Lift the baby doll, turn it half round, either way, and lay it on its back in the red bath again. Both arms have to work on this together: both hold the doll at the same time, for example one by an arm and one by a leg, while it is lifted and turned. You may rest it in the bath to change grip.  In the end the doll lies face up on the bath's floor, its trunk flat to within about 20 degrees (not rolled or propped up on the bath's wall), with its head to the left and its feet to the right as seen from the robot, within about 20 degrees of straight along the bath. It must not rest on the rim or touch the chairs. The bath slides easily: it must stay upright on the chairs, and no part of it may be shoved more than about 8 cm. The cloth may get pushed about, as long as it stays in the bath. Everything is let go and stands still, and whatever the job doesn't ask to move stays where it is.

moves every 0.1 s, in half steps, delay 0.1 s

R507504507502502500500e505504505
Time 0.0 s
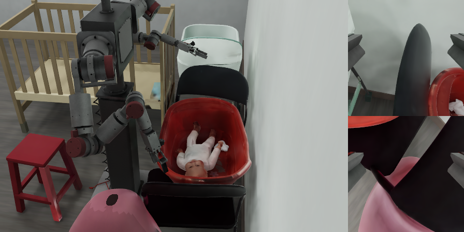C534 R486765541527596494549481415082e419720528 L555736763592535483492473404083e411714796

R526516532508506499500e518514523
R555528559516512497500e536526544
R581538589522514496500e556532565
R602544616522514496500e572532585
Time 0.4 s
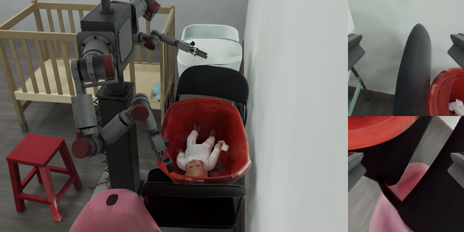C534 R494769548528596498542486410082e424723534 L555736763592535483492473404083e411714796

R616542642520512497500e589526600
R624532663516506497500e599514611
R628516677507500493500e602500618
R624498677498496488500e596486619
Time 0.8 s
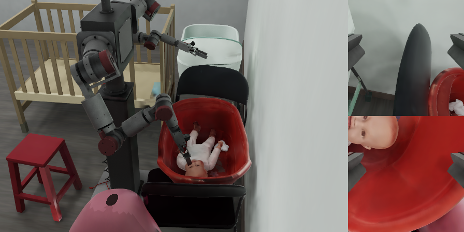C534 R518778575530595506532496405082e441727553 L555736763592535483492473404083e411714796

R618480676491490485500e590472618
R607462662486486480500e578462610
R593450638484486476500e561458593
R576446613484488476500e546460577
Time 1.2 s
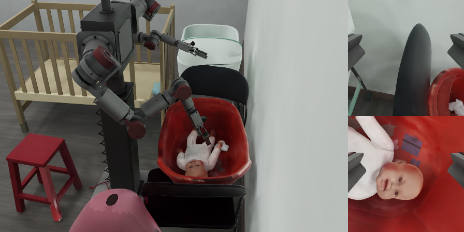C534 R542775606540592500535485408082e458722575 L555736763592535483492473404083e411714796

R560448585486488480500e533466559
R532466555492492487500e519478537
R511484529497496494500e507490517
R500496512
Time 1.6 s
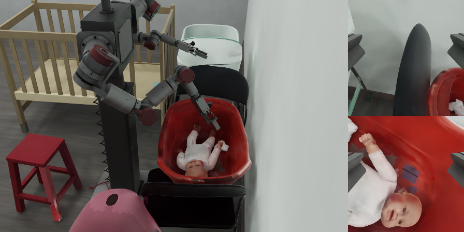C534 R552767620550586495538473411082e464717586 L555736763592535483492473404083e411714796

R497498509
R497498507
R497500507
R497500507
R497500505
R499500504
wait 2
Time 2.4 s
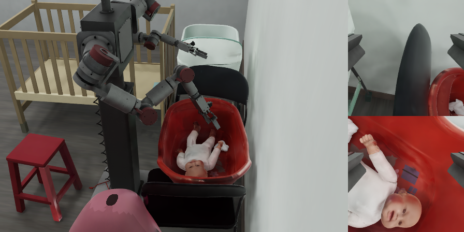C534 R552767621551586495538472412082e464716586 L555736763592535483492473404083e412714796

hold
L503500493e507504503
L508498476496500503500e524514508
L513494459495502505500e546526516
L517486448495502505500e567534521
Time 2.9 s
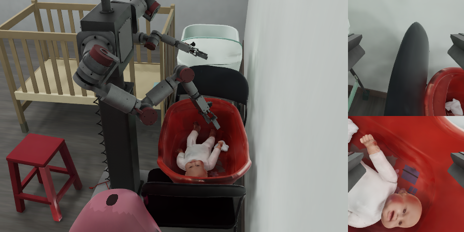C534 R552767621551586495538472412082e464716586 L556737760591536482493471405083e415716797

L518480450497498505500e581536522
L517474456498496502500e589534523
L513470469500494500500e587526521
L509470482502492498500e578518517
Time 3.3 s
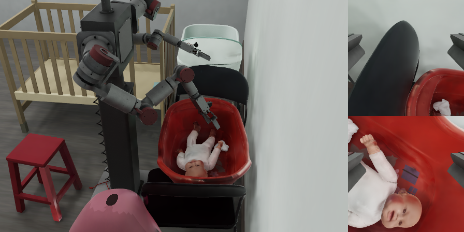C534 R552767621551586495538472412082e464716586 L558734750590540483496467406083e430722801

L507474493501494496500e561512512
L506482497e538506508
L502492500e516504501
hold
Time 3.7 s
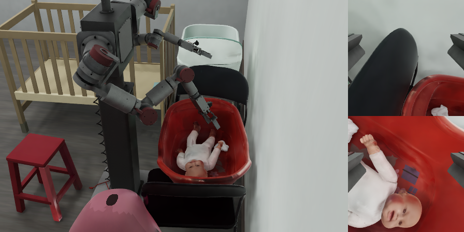C534 R552767621551586495538472412082e464716586 L559730749591538486499468405083e441724804

hold
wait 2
L499504492498500502500e505504491
L496514468493502505500e512508486
L495526434483506509500e524510484
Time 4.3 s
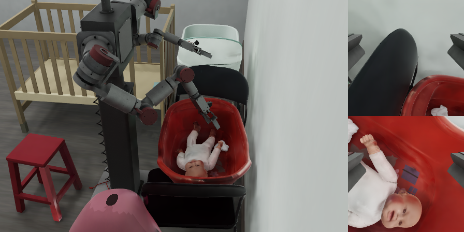C534 R552767621551586495538472412082e464716586 L559730748591539486499467406083e442725803

L489540404476510514500e533512480
L481550378471514519500e544514474
L469556359470516526500e553514468
L459560345469516530500e564514462
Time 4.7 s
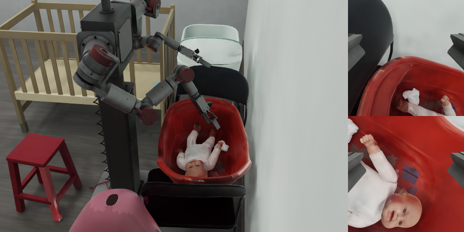C534 R552767621551586495538472412082e464716586 L555740726584546471498449414083e449727799

L447564335469516534500e572512457
L436566341474516537500e575506454
L425570347477514541500e581502451
L421574363485512543500e584494449
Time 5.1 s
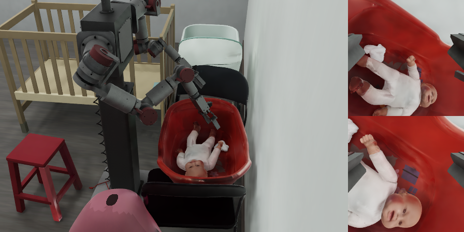C534 R552767621551586495538472412082e464716586 L542755692565559451507431428083e464729790

L421580386491508544500e586488444
L427578409497502543500e586480444
L438578436505496540500e583474443
L455576463510490535500e578468446
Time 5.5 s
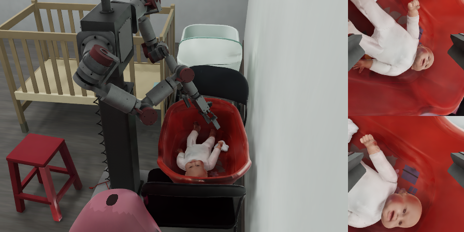C534 R552767621551586495538472412082e464716586 L525773670541574446529434431083e481726779

L471574487514484532500e574462448
L489566506517478527500e568458449
L507554519520474521500e563456452
L522544531519472515500e556456458
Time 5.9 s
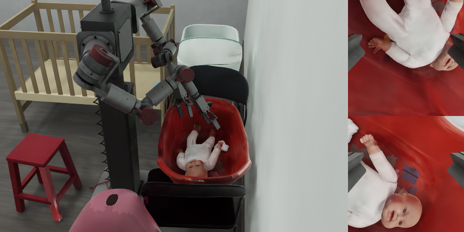C534 R552767621551586495538472412082e464716586 L519790669528587460554452431083e495719769

L532532535516472511500e549456465
L537526538516472509500e541458468
L538516534513472506500e534462472
L533508529511476502500e524470477
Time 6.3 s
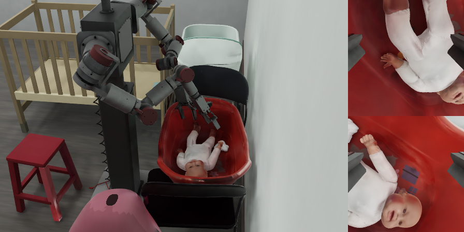C534 R552767621551586495538472412082e464716586 L524797677526594477573466441083e505711761

L526502522506484501500e518478485
L516500511504492501500e511486492
L509500505e503494495
hold
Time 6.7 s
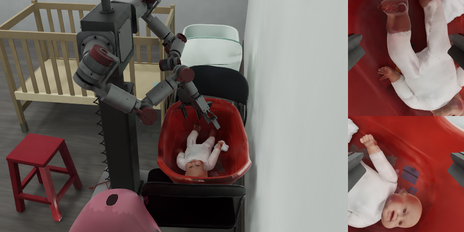C534 R552767621551586495538472412082e464716586 L528798681526595485579470447083e508707758

hold
hold
hold
L500512502500498500477
L502524502500498500477
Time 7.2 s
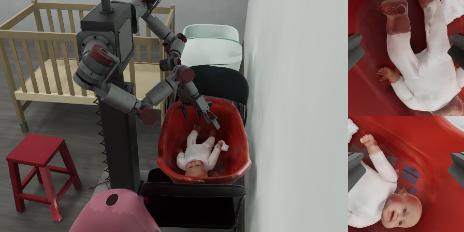C534 R552767621551586495538472412082e464716586 L529799682527595485580470447079e508707758

L503528504502500500485
L501528504e465532500
L500528502e458538503
L494530503
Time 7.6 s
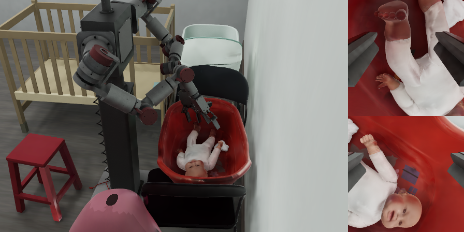C534 R552767621551586495538472412082e464716586 L530804682527595486579469447059e504710758

L494522503
L500520500500500500495e473520497
L504524499500500500495e466522494
L496530501
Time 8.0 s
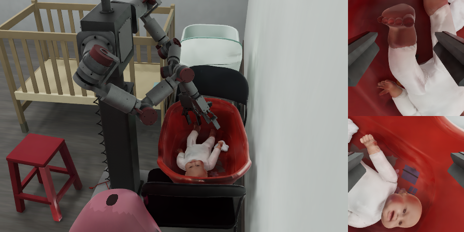C534 R552767621551586495538472412082e464716586 L531809683527595487580470448057e499714758

L500528500
L502524500
L502516498e478510492
L502514498e478512490
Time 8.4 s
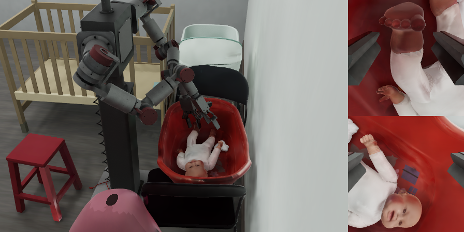C534 R552767621551586495538472412082e464716586 L531814683527595487580470448056e496716757

L500518498
L502516498
L504514497
L502512498
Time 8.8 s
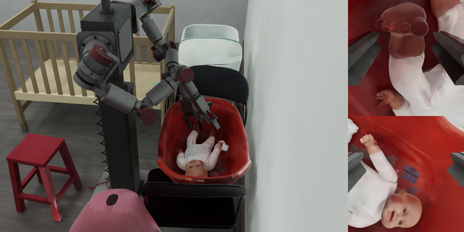C534 R552767621551586495538472412082e464716586 L532817683527595487580470448056e494717755

L502510498
L502508498
L502506498
L502506498
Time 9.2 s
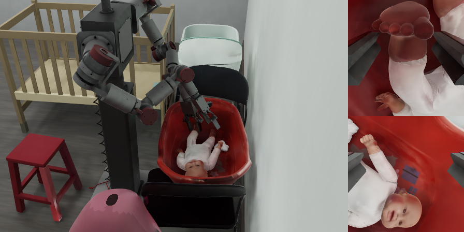C534 R552767621551586495538472412082e464716586 L533820683527595487580470448056e493717754

L502508498e488504490
L502508498e488504490
L500506498
L502504498
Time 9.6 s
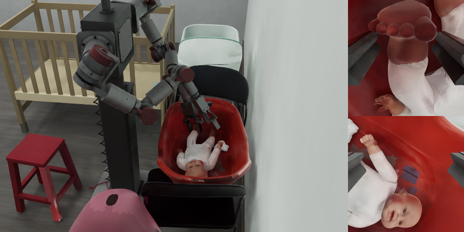C534 R552767621551586495538472412082e464716586 L533821682527595487580470448056e491717753

L502506498
L502506498
L502506498
L502506498
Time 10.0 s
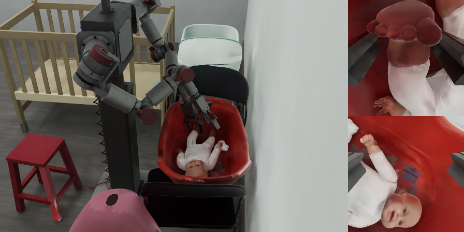C534 R552767621551586495538472412082e464716586 L533822682527595487580470448056e491717752

L502506498
L502504498
L502504498
L502504498
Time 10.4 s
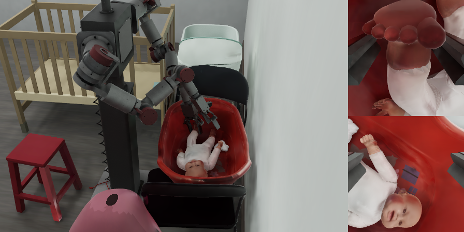C534 R552767621551586495538472412082e464716586 L534824682527595487580470448056e491717751

hold
hold
hold
hold
L500500500500500500460
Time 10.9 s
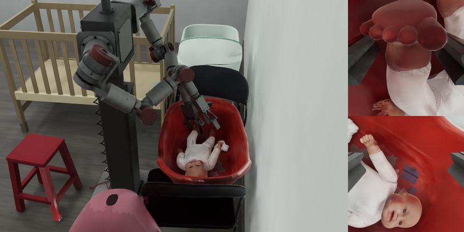C534 R552767621551586495538472412082e464716586 L534824682527595487580470448056e490717751

L500500500500500500460
L500500500500500500460
L500500500500500500469
L500500500500500500469
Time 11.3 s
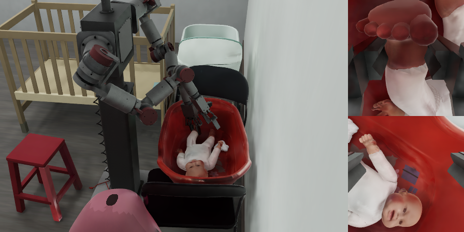C534 R552767621551586495538472412082e464716586 L534824682527595487580470448032e490717751

L500500500500500500469
L493490497498498500490
L487480494496498503490
L486476492494500503490
L487476494494500503490
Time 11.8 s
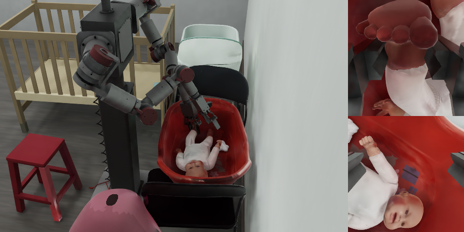C534 R552767621551586495538472412082e464716586 L532821681526595485580470448032e491717752

L487480496496498501490
L489478494496498499490
L490476492496500499490
L490476490494502499490
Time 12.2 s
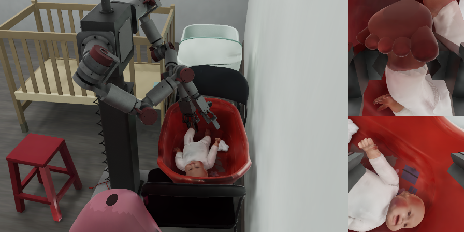C534 R552767621551586495538472412082e464716586 L529817679525595482581469450032e491719756

L490476490495502497490
L490478492495502497490e485512509
L493478493497504496490e483512509
L493478493497504496490
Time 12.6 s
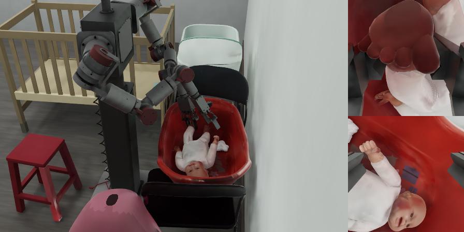C534 R552767621551586495538472412082e464716586 L528812678527594479579466449032e490720759

L494474489497506496490
L497474492497506496490
L497474492497506494490
L501474494499506496490
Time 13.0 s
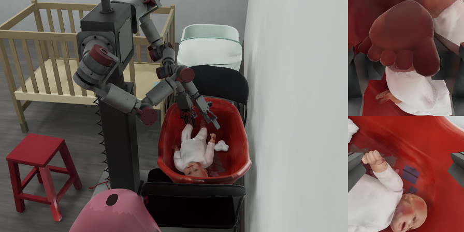C534 R552767621551586495538472412082e464716586 L526806675529593475576462446032e490721760

L505476495502508498490
L507472495501508496490e502500500
L507470495501508496490e502500500
L505474495500506498490
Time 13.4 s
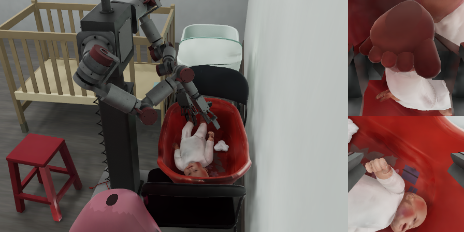C534 R552767621551586495538472412082e464716586 L527801675530592475571461442031e491720760

L507474495502506498490
L510472496504506497490
L509470494504508497490
L509470492504508497490
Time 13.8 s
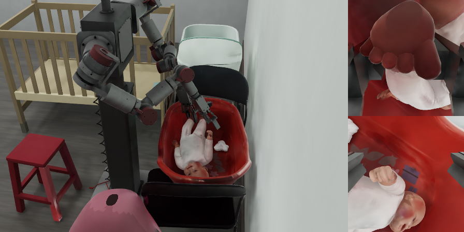C534 R552767621551586495538472412082e464716586 L528796674530592475567461437031e493719759

L509474494504506497490
L507484495e521484494
L504494497e516488499
L504496499
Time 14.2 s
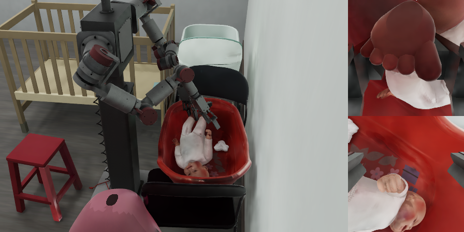C534 R552767621551586495538472412082e464717586 L529792673530592475564461434031e496717758

hold
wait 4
R498512498503498495492
R495522497507494493492
R493532493505494493494
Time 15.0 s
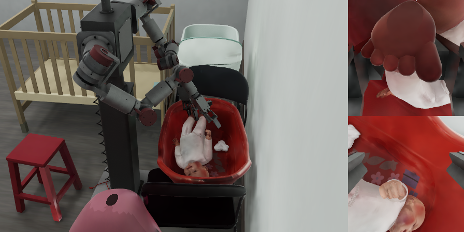C534 R553767622554584497539473412078e463718585 L529791673530592475564461434031e496716758

R495522493503496495500
R495520495503496495492
R497524496505496491492
R495526495505494491494
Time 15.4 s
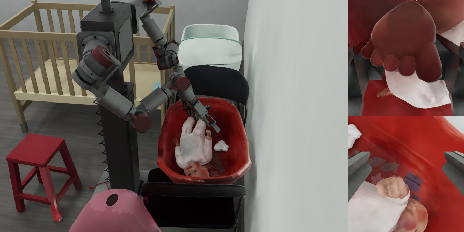C534 R552771621558582502541473413070e457722580 L529791673530592475564461434031e496716758

R493524495503496495500
R495522495503496495491
R495518497503496493491
R495518495503498495494
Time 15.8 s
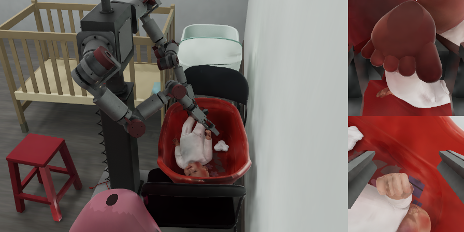C534 R552776621562578506542474413062e452726575 L529791673530592475564461434031e496716758

R497516496503498495500
R497514496501496496500
R495514495502496498500
R497510496
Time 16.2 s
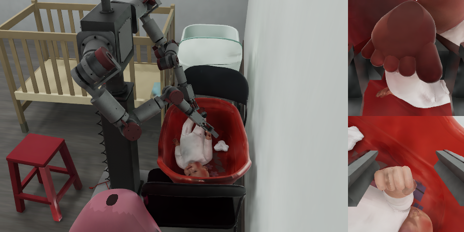C534 R551779620564576509544474414059e448728572 L529791673530592475564461434031e496716758

R498510498502500498492
R500508500501498496492
R498508498502498498494
R497508496502498498500
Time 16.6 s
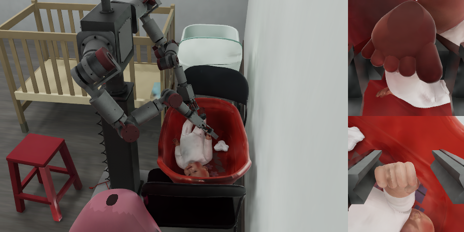C534 R551780620565575511544474414052e446729570 L529791673530592475564461434031e496716758

R498508498
R500508498
R500504498502500498500
R500504498
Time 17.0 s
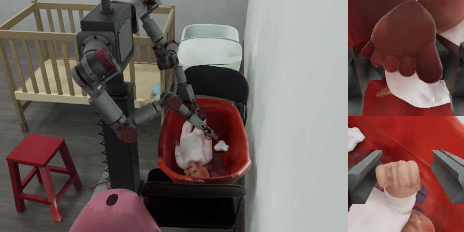C534 R551781620567574512545474414051e444729568 L529791673530592475564461434031e496716758

R498508498502498498500
R498506500
R498506498
R500504498
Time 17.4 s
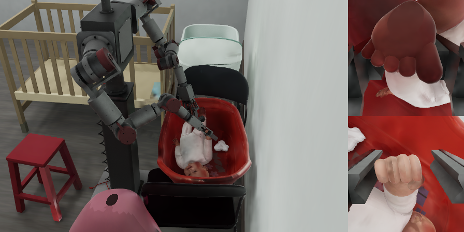C534 R551782620567573514545474415051e443730567 L529791673530592475564461434031e496716758

R500504498502498498500
R500506498
R497506496
R498504500500500498500
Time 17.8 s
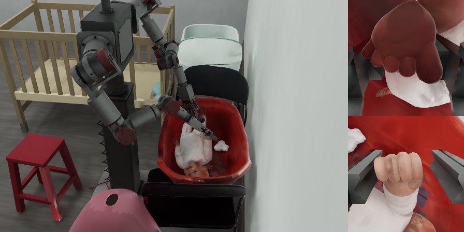C534 R551783620568572515546474415051e442730566 L529791673530592475564461434031e496716758

hold
Re503500491
Re505498491
hold
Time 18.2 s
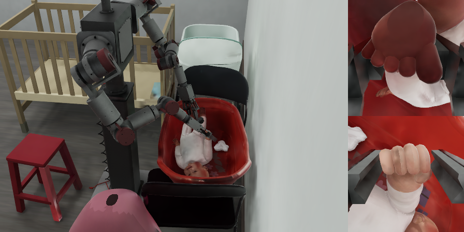C534 R550784620568571515546474415051e441730565 L529791673530592475564461434031e496716758

hold
hold
R497500496503488508494
R493498493505476515494
R500496488504486510460
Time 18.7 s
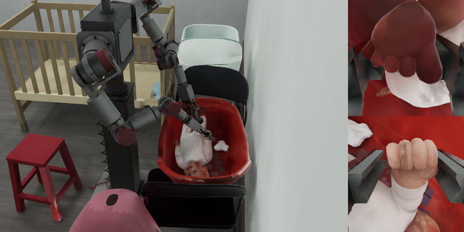C534 R548785621564574521553477418047e442730562 L529791673530592475564461434031e496716758

R503498493502498502460
R502500498500500500467
R500500498500500500475
R500500498500500500476
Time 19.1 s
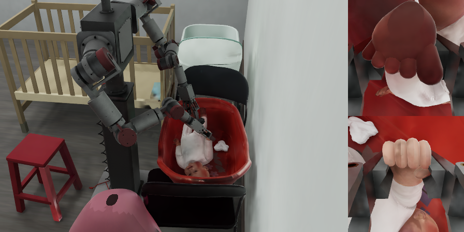C534 R548784620561575524557480420025e445729558 L530791673530592475564461434031e497716758

R500502500498500500476
R501494496498508500490 L506490501504502497490
R501486492500514500490 L514480500507504493490
R501482492500516500490 L518474497507506491490
R501482492498516500490 L515474495507506491490e522478484
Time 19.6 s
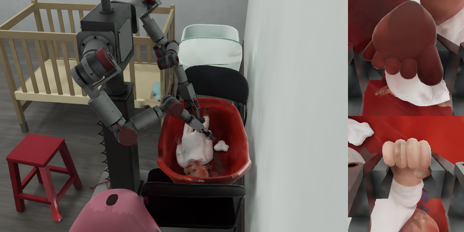C534 R549783618562576520551480416025e445729561 L532789672533592477562461432031e498715756

R499490496498508500490 L510484496505504493490e518482489
R499490496500508500490 L514482498505504493490
R501486492500514500490 L516478497505506493490
R501482492500516500490 L516476497505506493490
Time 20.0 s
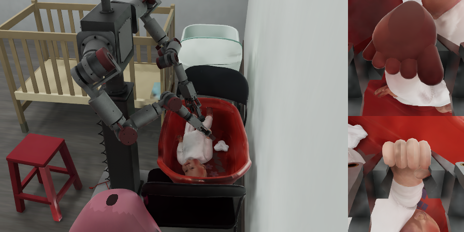C534 R549780617564576514543480412025e445729564 L534785672537591479557461428031e501711753

R501482494500516500490 L516476497507506493490
R499488496500510500490 L512482498505504495490e516480489
R499488496500510500490 L513482496503504495490e519480493
R501484492500514500490 L518478497505506493490
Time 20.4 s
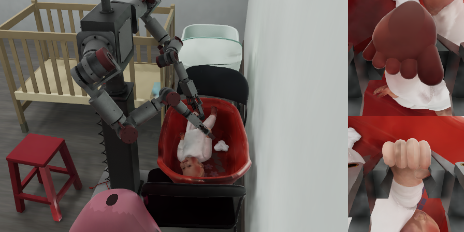C534 R548778615564576508534480408025e445729569 L537780671540590481552461424031e503708751

R501482494500514500490 L518474497505506493490
R499482494500514498490 L518474497505506493490
R499486496500510498490 L516482497503504495490
R499488494500510500490 L516482497503506495490
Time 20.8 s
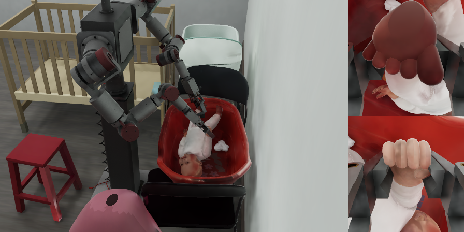C534 R548774614565576501524481405025e446729573 L540776671543588482546462420031e506705749

R499486494500512502490 L516478497503506495490e520476497
R499482494502514502490 L517476495503506495490e522474496
R501480494502514500490 L521474494503508493490
R499486496500512500490 L518480497503506495490
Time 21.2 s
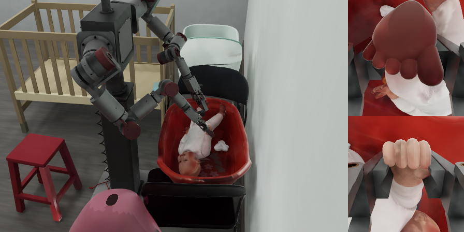C534 R548771613564576496516481403025e447728577 L543772670545588483540463416031e508701748

R499486496500512502490 L518482497503506495490
R499484496502514502490 L517480495503506495490
R501480496502514500490 L517478495503508495490
R499482496502514502490 L519476493503508495490e518474499
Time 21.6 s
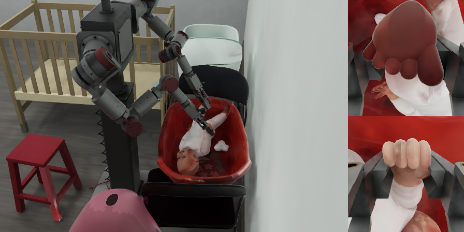C534 R548768611563577490506482402025e448726581 L546767669547586482534463414031e511698748

R501484496502512502490 L517480495502506498490e518474497
R502490498502506500490e514494500 L512488498
Re509498492 L506496501
hold
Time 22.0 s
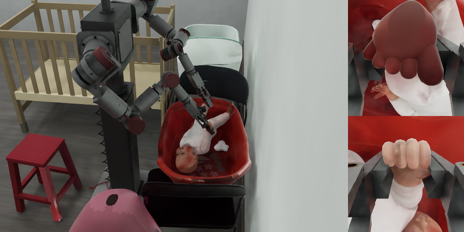C534 R548766610562578488500484401025e450725583 L549765668548586482530464412031e513695747

hold
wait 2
R500496498500506502490 L508492497502504498490
R497490496500512502490 L517484493504510497490
R500486498500512502490 L521482492504512497490
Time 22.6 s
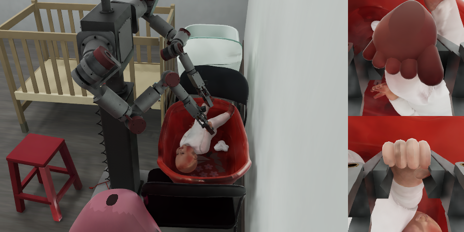C534 R547765610561578486497484401025e452724584 L550763667548586481528465411031e514694747

R500486500500512502490 L523480494502512498490
R500486500502512502490 L523480494502510498490
R500488500502510502490e528486499 L518486497502508500490
R500490500501510504490e532484498 L517486493502508498490
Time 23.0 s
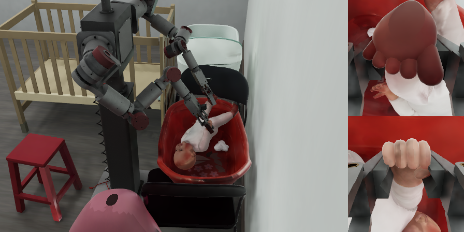C534 R547763609558579481488485402025e454722588 L554760666547585479520466408031e516691748

R504486497500512502490 L519482493504510497490
R502486498502514502490 L521480492504512497490
R500488500503512504490 L521480492502512498490
R500486500503512504490 L523480492501512496490
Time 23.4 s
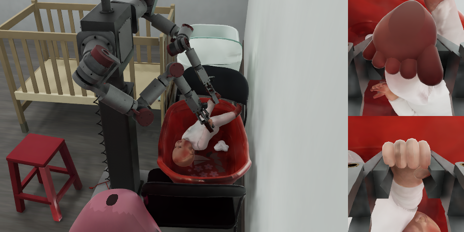C534 R547761609554581476480485403025e459719589 L558756664547585477512468406031e518688748

R500490502502510502490e526484497 L517486495502508498490
R500490502500510502490e528484497 L515488495502508498490
R504488497500510502490 L517484493503510495490
R502486500502512502490 L521480490503512495490
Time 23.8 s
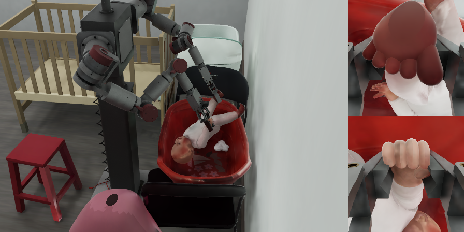C534 R547759608550582473472486405025e464715591 L561753663547584474504469405031e519685749

R500488500502514502490 L520480488501512496490
R500488502500514502490 L521480490501512496490
R500490502500508502490 L515486495502508498490
R500490502502510502490e521480502 L515486493501508496490
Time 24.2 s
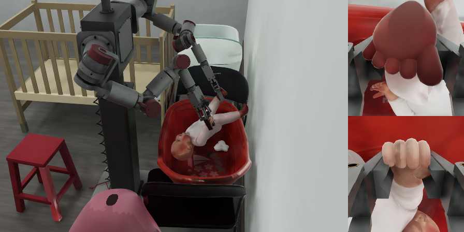C534 R547757608546583469463487408025e467711594 L565749661547583472495470405031e521683750

R500492500503514504490e525476504 L517482491503512493490
R502488502503514504490 L519482491503514493490
R500488502505516503490 L520480488501514494490
R500490502504512501490 L515486493501510496490
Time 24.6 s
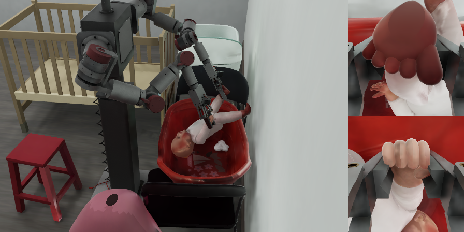C534 R546756608541585467454487412025e471707596 L569746659548582468485472405031e522680750

R500492502503512504490 L513484494501510494490
R496492503505518507490 L516482489500512490490
R497488505505522507490 L519480491500512488490
R501490504503514504490 L513486494501510492490
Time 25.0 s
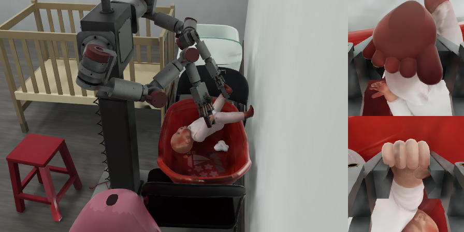C534 R546754608533587465444489418024e474702599 L572743657549579464475474407031e523679752

R499492504505516503490 L513486492498512490490
R495494505509526505490 L516484487500516486490
R497494505507520505490 L515488491500512488490
R493496505506522501490 L510492490500514490490
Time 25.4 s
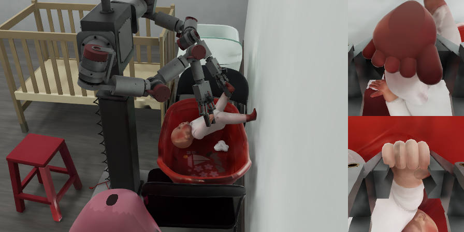C534 R545753608525590464433490427024e477695602 L575739654552575459464476410031e524679754

R485498509508532501490 L512492486500518488490
R480500514508534499490e476472551 L512494486500518488490
R471502519508532499490 L508496488500516490490
R480500512504520499490 L505498493501510494490
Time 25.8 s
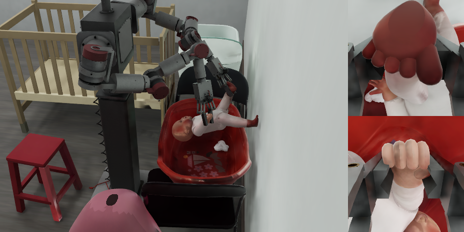C534 R541753610517592465418494444024e475689608 L577737651553570453452479415031e525679757

R482504511504518499490 L501502492501510494490
R478508514504524497490 L498504488501516492490
R480508514504522497490 L498506490501514492490
R482510511504520497490 L499506492501512494490
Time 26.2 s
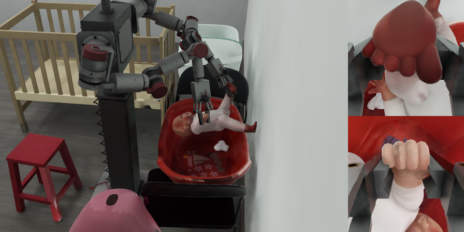C534 R537754612513593465409497458024e474688610 L577737649552568448443483420031e525680759

R482512513504520497490 L496508490501514494490
R480514514504518497490 L496510490501514494490
R484512511502516498490 L497510492501510494490
R484516511502514498490 L495510493501510494490
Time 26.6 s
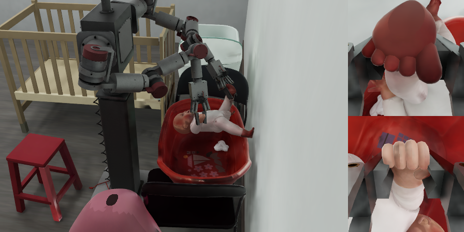C534 R533757615510593466404500471024e473689610 L576739647550565444435486425031e525681762

R482516513504514497490 L492512491501512496490
R480518512504514497490 L490512492501514496490
R482520511504514497490 L492512491501512494490
R484516511504512497490 L495512493501510494490
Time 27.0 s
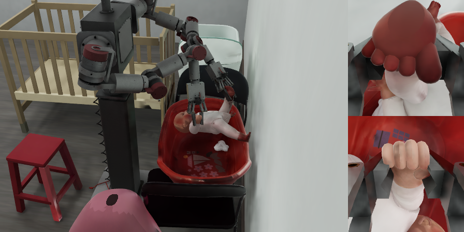C534 R529760617508594466402502482024e472691610 L575741645548564440428489431031e525682763

R486518511504510497490 L491512493501510496490e503498506
R486520511503512495490 L489514494501510496490e501498506
R484522511503512495490 L491514493501512494490
R484522511504512497490 L490514492501512496490
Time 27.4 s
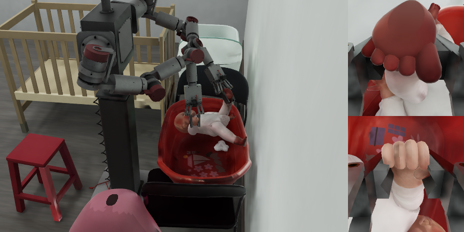C534 R526764619508594468401505491024e470695610 L573743644545562436423492437031e525683764

R484522511504512497490 L488516492501510496490
R486520511502510498490 L491514493501508496490
R488522510504510497490 L489516494501510496490
R487524508504510497490 L488518492501510496490
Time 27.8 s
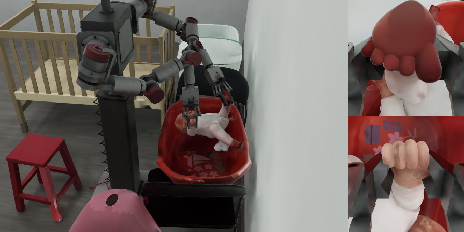C534 R523768621507595469400508500024e469698609 L571746642543561434418495443031e525684765

R487524508504510497490 L488520492501510496490
R488524510506510497490 L488518492501510496490
R488526510506510497490 L488518492501510494490
R487526508504510497490e496520487 L488518492501510494490
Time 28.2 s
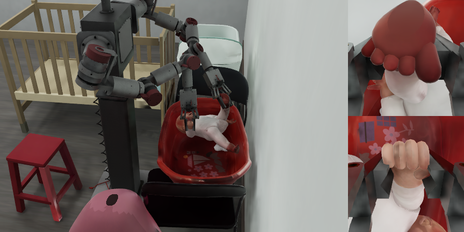C534 R520773623507596472401509507024e466701609 L569749641540560431414498448031e524686765

R489520506504506497490e500516486 L491514495502506498490
R493518505504506497490 L491516495502506498490
R491524506504510497490 L490518492501508496490
R491526508506508497490 L490520492501508496490
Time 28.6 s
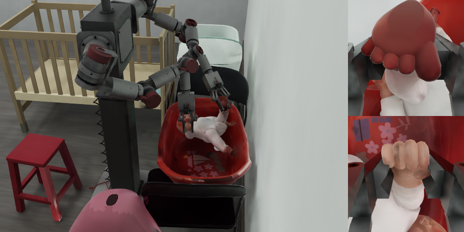C534 R518778625507596474402511514024e465704607 L567752639538560429412501453031e523687765

R492528510506508497490 L488520492503510495490
R492528510506508497490e497518482 L488520492501510496490
R491528508506510497490e498518478 L488518492501510494490
R494524503504508497490 L489518494501508496490
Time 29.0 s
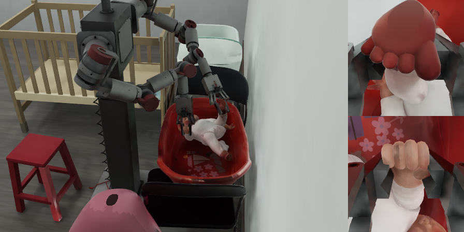C534 R516783627508597477403513521024e462708605 L565756637535559428409504459031e523689764

R495524507506508497490 L491518493501508496490
R495526507508506497490 L491520493501508494490
R495528507508508497490 L490520492501510494490
R493530507508508497490 L488522492503510495490
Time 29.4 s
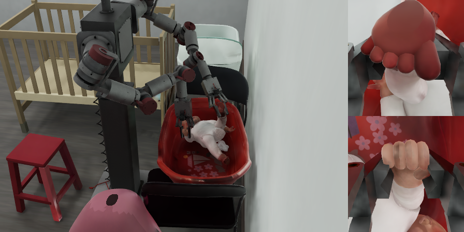C534 R515788628509598481405514526024e460711603 L564760636533558426407508464031e521691763

R493530507508508497490e496520474 L488520492503510495490
R493528507508508497490e499518472 L490520492501510494490
R496524503506506497490 L493518495501508496490
R499524504506506497490 L491520495501508496490
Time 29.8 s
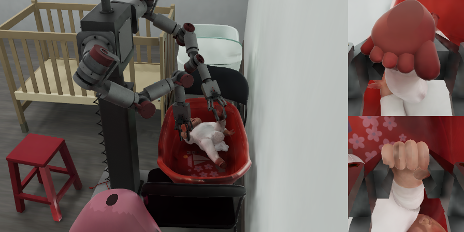C534 R514794630511598486407515533024e458715599 L562764634530558424405511470031e520692761

R497528509508506497490 L491518493501508494490
R495528509507506495490 L489522494503508493490
R495528507507508495490e492518477 L487522494503510495490
R495528509508508497490e494516475 L489522494501510496490
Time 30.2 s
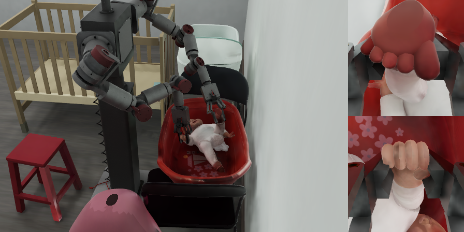C534 R513800631513599490409516538024e455718597 L560768633528558424404515476031e518694760

R501528504508506497490 L493520495501510494490
R497524505508506497490 L491518495501508496490
R497524507508506497490 L489520496501508496490
R495528509508506497490 L489520496501508496490
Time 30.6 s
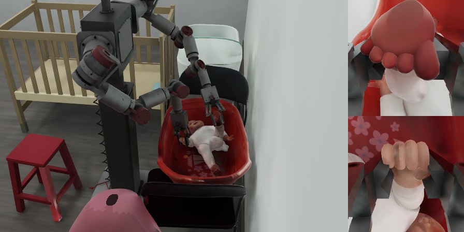C534 R513805633516599494411517543024e453721594 L559772632525558422403517481031e517696758

R497528509509506494490 L489522496503510495490
R495528507509506494490 L489520496503510495490
R495528507508506497490 L491518495501508494490
R495524507506506497490 L491518495501508496490
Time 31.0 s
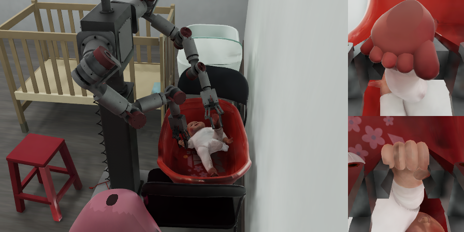C534 R513811635519598500414517548024e448724591 L557776631522558422403521488031e516697756

R497520507506504497490 L489520496502508498490
R499514504 L495508497501504496490
R499514504506504497490 L494510499501504496490
R501514506506504497490 L494512499501506496490
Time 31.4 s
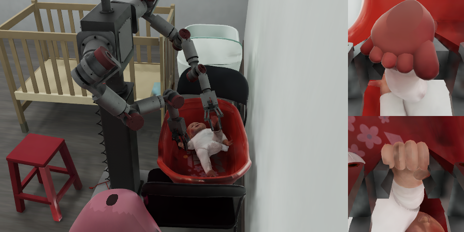C534 R513814636522598503416517551024e446725590 L556778631521558421403523491031e514698754

R499514504506502497490 L491512497502506498490
R499512504506502497490 L493512497
R501512504504504497490 L493510497501506496490
R499512504504504499490 L496508499
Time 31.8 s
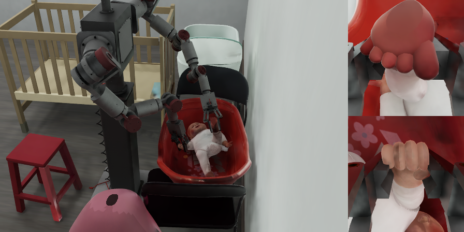C534 R512817636524597506417517553024e444726589 L555780630519558421403524494031e512699753

R499510504 L496508499
R500508502504502497490 L494508499500504498490
R501506504e483502505 L496508499
R498508502e485502507 L496506499502504498490
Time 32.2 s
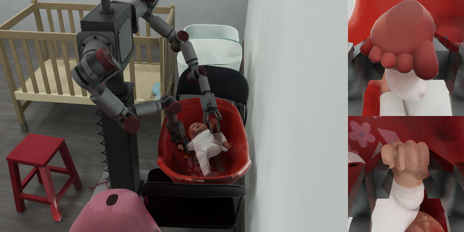C534 R512819637525597507418517554024e442727589 L555782630518558421403525496031e511700752

R497508505504504499490 L496506499
R501506504 L498504498
R500506502 L496504499
R500504502 L498504500500502498490
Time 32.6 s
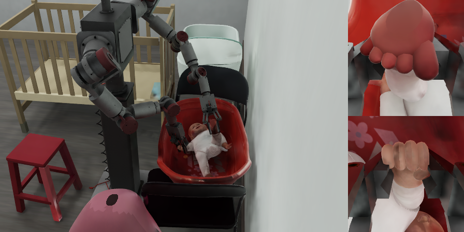C534 R512821638526596509419517556024e440727589 L554783630518558421403526498031e510701751

R500504502502502498490 L498504500
R501504504 L496506499502504498490
R499504504504502499490 L496504499
R500504502 L498502498
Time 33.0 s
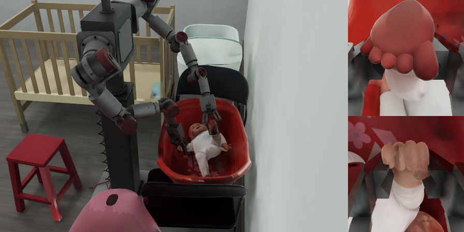C534 R512822638526596509419517557024e440727589 L553784630517558421403526499031e510701750

R500504500 L498504500
R500504502 L498504498500502498490
R501504504502502498490e489500506 L498504498
R501504504e487500506 L496506499500504498490
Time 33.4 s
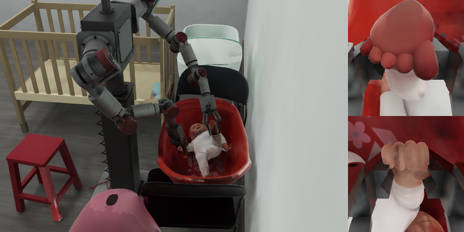C534 R512822638527596510420517557024e439728589 L554784630517558421404527499031e509701749

R496504503 L496504501
hold
hold
hold
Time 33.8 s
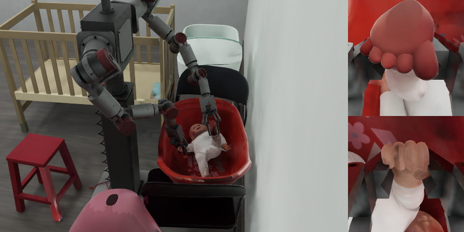C534 R512823638528596510420517558024e438728589 L553785630516558420404527500031e508702749

hold
L500500500502500500540
L500500500502500500540
L500500500500500500535
L502500500500500500516
hold
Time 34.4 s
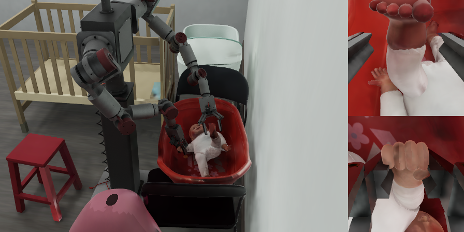C534 R512823638528596510420517558024e438728589 L553785630516558420404528502070e509702749

hold
hold
hold
R496498499509500507490 L502492510
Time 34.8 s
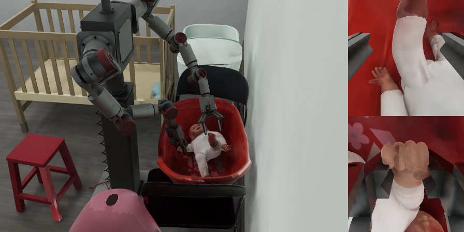C534 R512823638528596510420517558024e438728589 L553785630516559421404528502071e509701749

R491496495517498515490 L503486518
R492498491515500514490 L510486521
R493498493512502512490 L509488519
R491496493515500516490 L508484521
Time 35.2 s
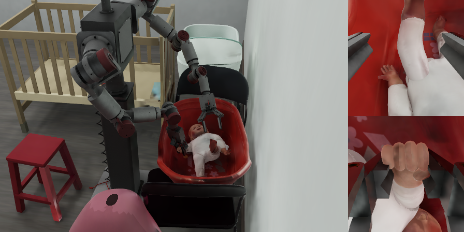C534 R510823637519596519419505558024e440728585 L552783632515559420404527502071e512700754

R495496495513500514490 L507488519
R495496493515500514490 L510488521
R491496495517498515490 L508484521
R495498493512500512490 L509486519
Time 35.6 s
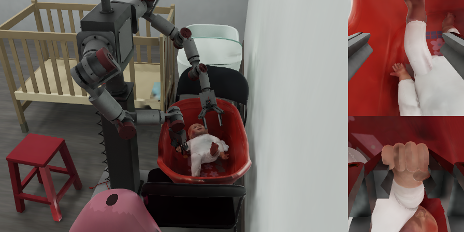C534 R508822637509595530418490556024e444727582 L553780636515559420404528502071e516698759

R495496495512500512490 L507486519
R491494495515500516490 L506486521
R493496493513500514490 L507488519
R501496496507500505535 L506494509
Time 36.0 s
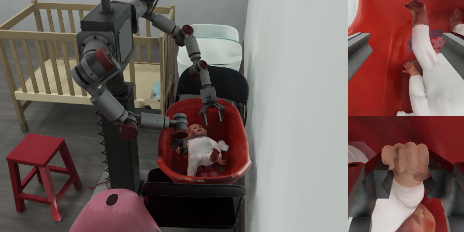C534 R506821636499592540420476554024e448726579 L554777640515559420404528502071e519696764

R502498500502500500535
R500500500500500500529
R500500500500500500510
hold
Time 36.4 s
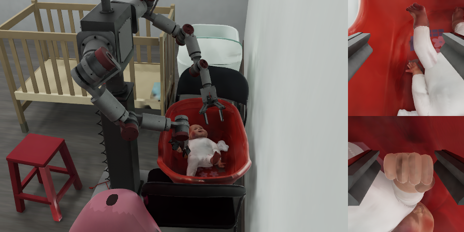C534 R506821636498591541420474554057e450726578 L555776641515559420404528502071e519695765

hold
hold
R499490496 L499498506
R498478490 L500492514
R500474488 L501492518
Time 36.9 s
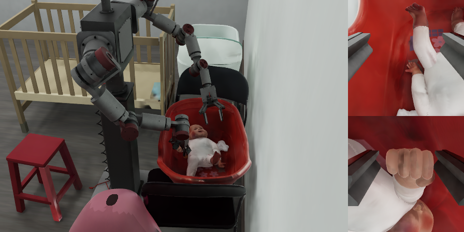C534 R507819635498591541420474554057e449726578 L554776641515559420404528503071e520695766

R500476488 L501492518
R500474488 L501492516
R500474488 L501492516
R501484492 L500494512
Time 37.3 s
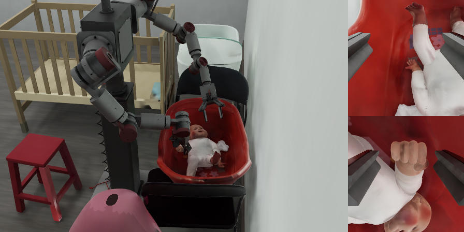C534 R508813633499591541420474554057e449727576 L554774645515559420404528502071e521694770

R501484494 L500494514
R501476492 L501492516
R502472489 L501492518
R503474491 L501492518
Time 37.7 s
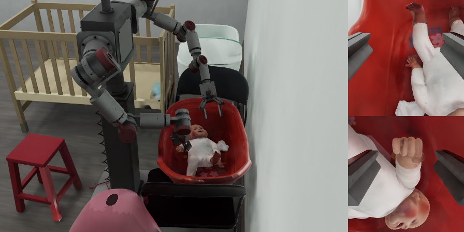C534 R508809632499591541420474554057e448727575 L554773648515559420404528503071e522693774

R503474491 L501492520
R501472492 L501490520
R501482494 L502494514
R503482495 L502494514
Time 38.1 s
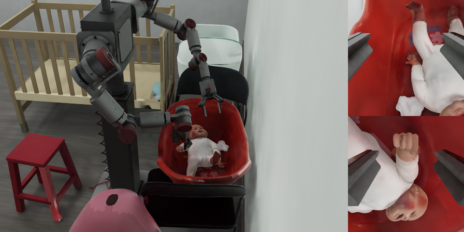C534 R508803630499591541420474554057e449727574 L554771651515559420404528502071e523691778

R503476493 L499492516
R505474493 L501492520
R503474493 L501492520
R503476493 L501492518
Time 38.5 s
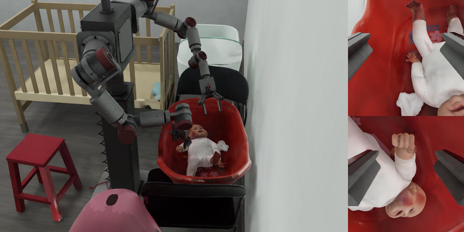C534 R507800629498591541420473554057e449727573 L553770654515559420404528503071e523690781

R503478493 L501492516
R503480493 L501494516
R503480495 L500494514
R504482497 L500494512
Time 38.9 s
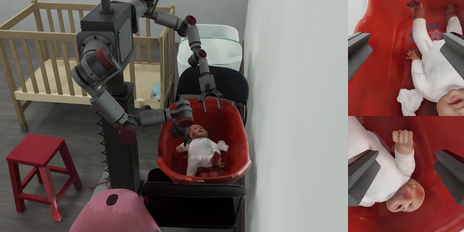C534 R508795627498591541420473554057e450726573 L553768658515559420404528502071e524689785

R504484497 L500494512
R504486497 L502496510
R504488497 L502496510
R504488499 L499496508
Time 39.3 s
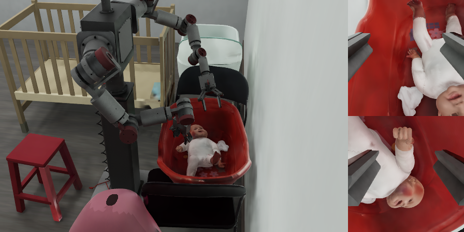C534 R508792627498591541420473554057e451726572 L553767660515559420404528502071e524688787

R502490500 L501496508
R502490498 L501496506
R502492498 L501496506
R502492498 L499498506
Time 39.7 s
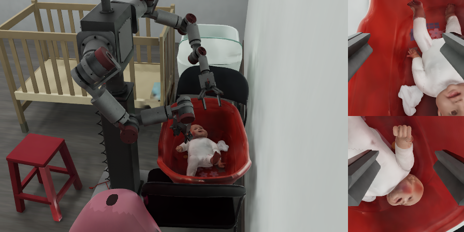C534 R509790627498591541420473554057e452725572 L553766661515558420404528502071e524687789

R502494500 L499498506
R502494500 L501498504
R502494498 L501498504
R502494498 L501498504
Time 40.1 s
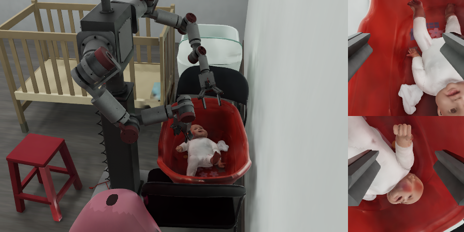C534 R509788626498591541420473554057e452725572 L553765662515559420404528502071e524687790

R502496500 L501500504
R502496500 L501498504
R500494500 L499498504
R500494500
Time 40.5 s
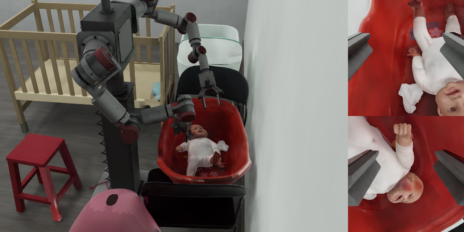C534 R509788626498591541420473554057e453725572 L553765663515559420404528502071e524686791

R502494500 L501500504
R502496498 L501498504
R502496498 L501498504
R502494500 L501498504
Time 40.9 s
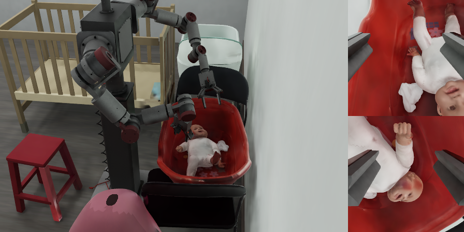C534 R509787626498591541420473554057e453725572 L553765663515559420404528502071e524686791

R500496500
hold
hold
hold
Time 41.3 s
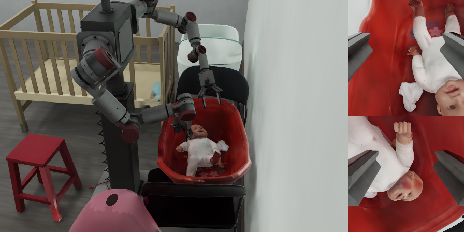C534 R509786626498591541420474554057e453725572 L553765664515559420404528502071e524686792

hold
hold
hold
hold
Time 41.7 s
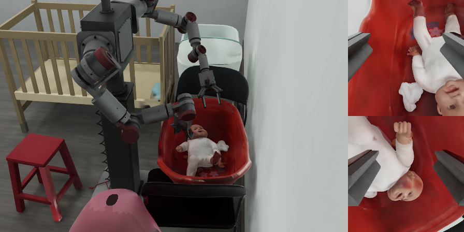C534 R509786626498591541420474554057e453725572 L553765664515559420404528502071e524686792

hold
hold
hold
hold
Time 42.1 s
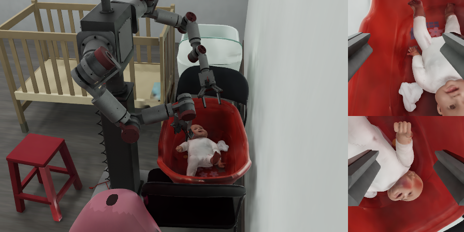C534 R509786626498591541420474554057e453725572 L553765664515559420404528502071e524686792

hold
hold
hold
hold
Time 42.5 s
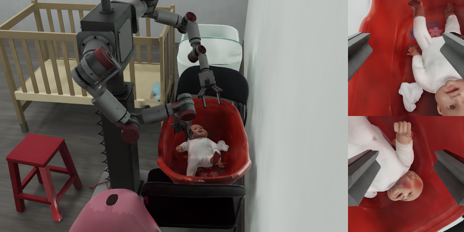C534 R509786626498591541420474554057e453725572 L553765664515559420404528502071e524686792

done
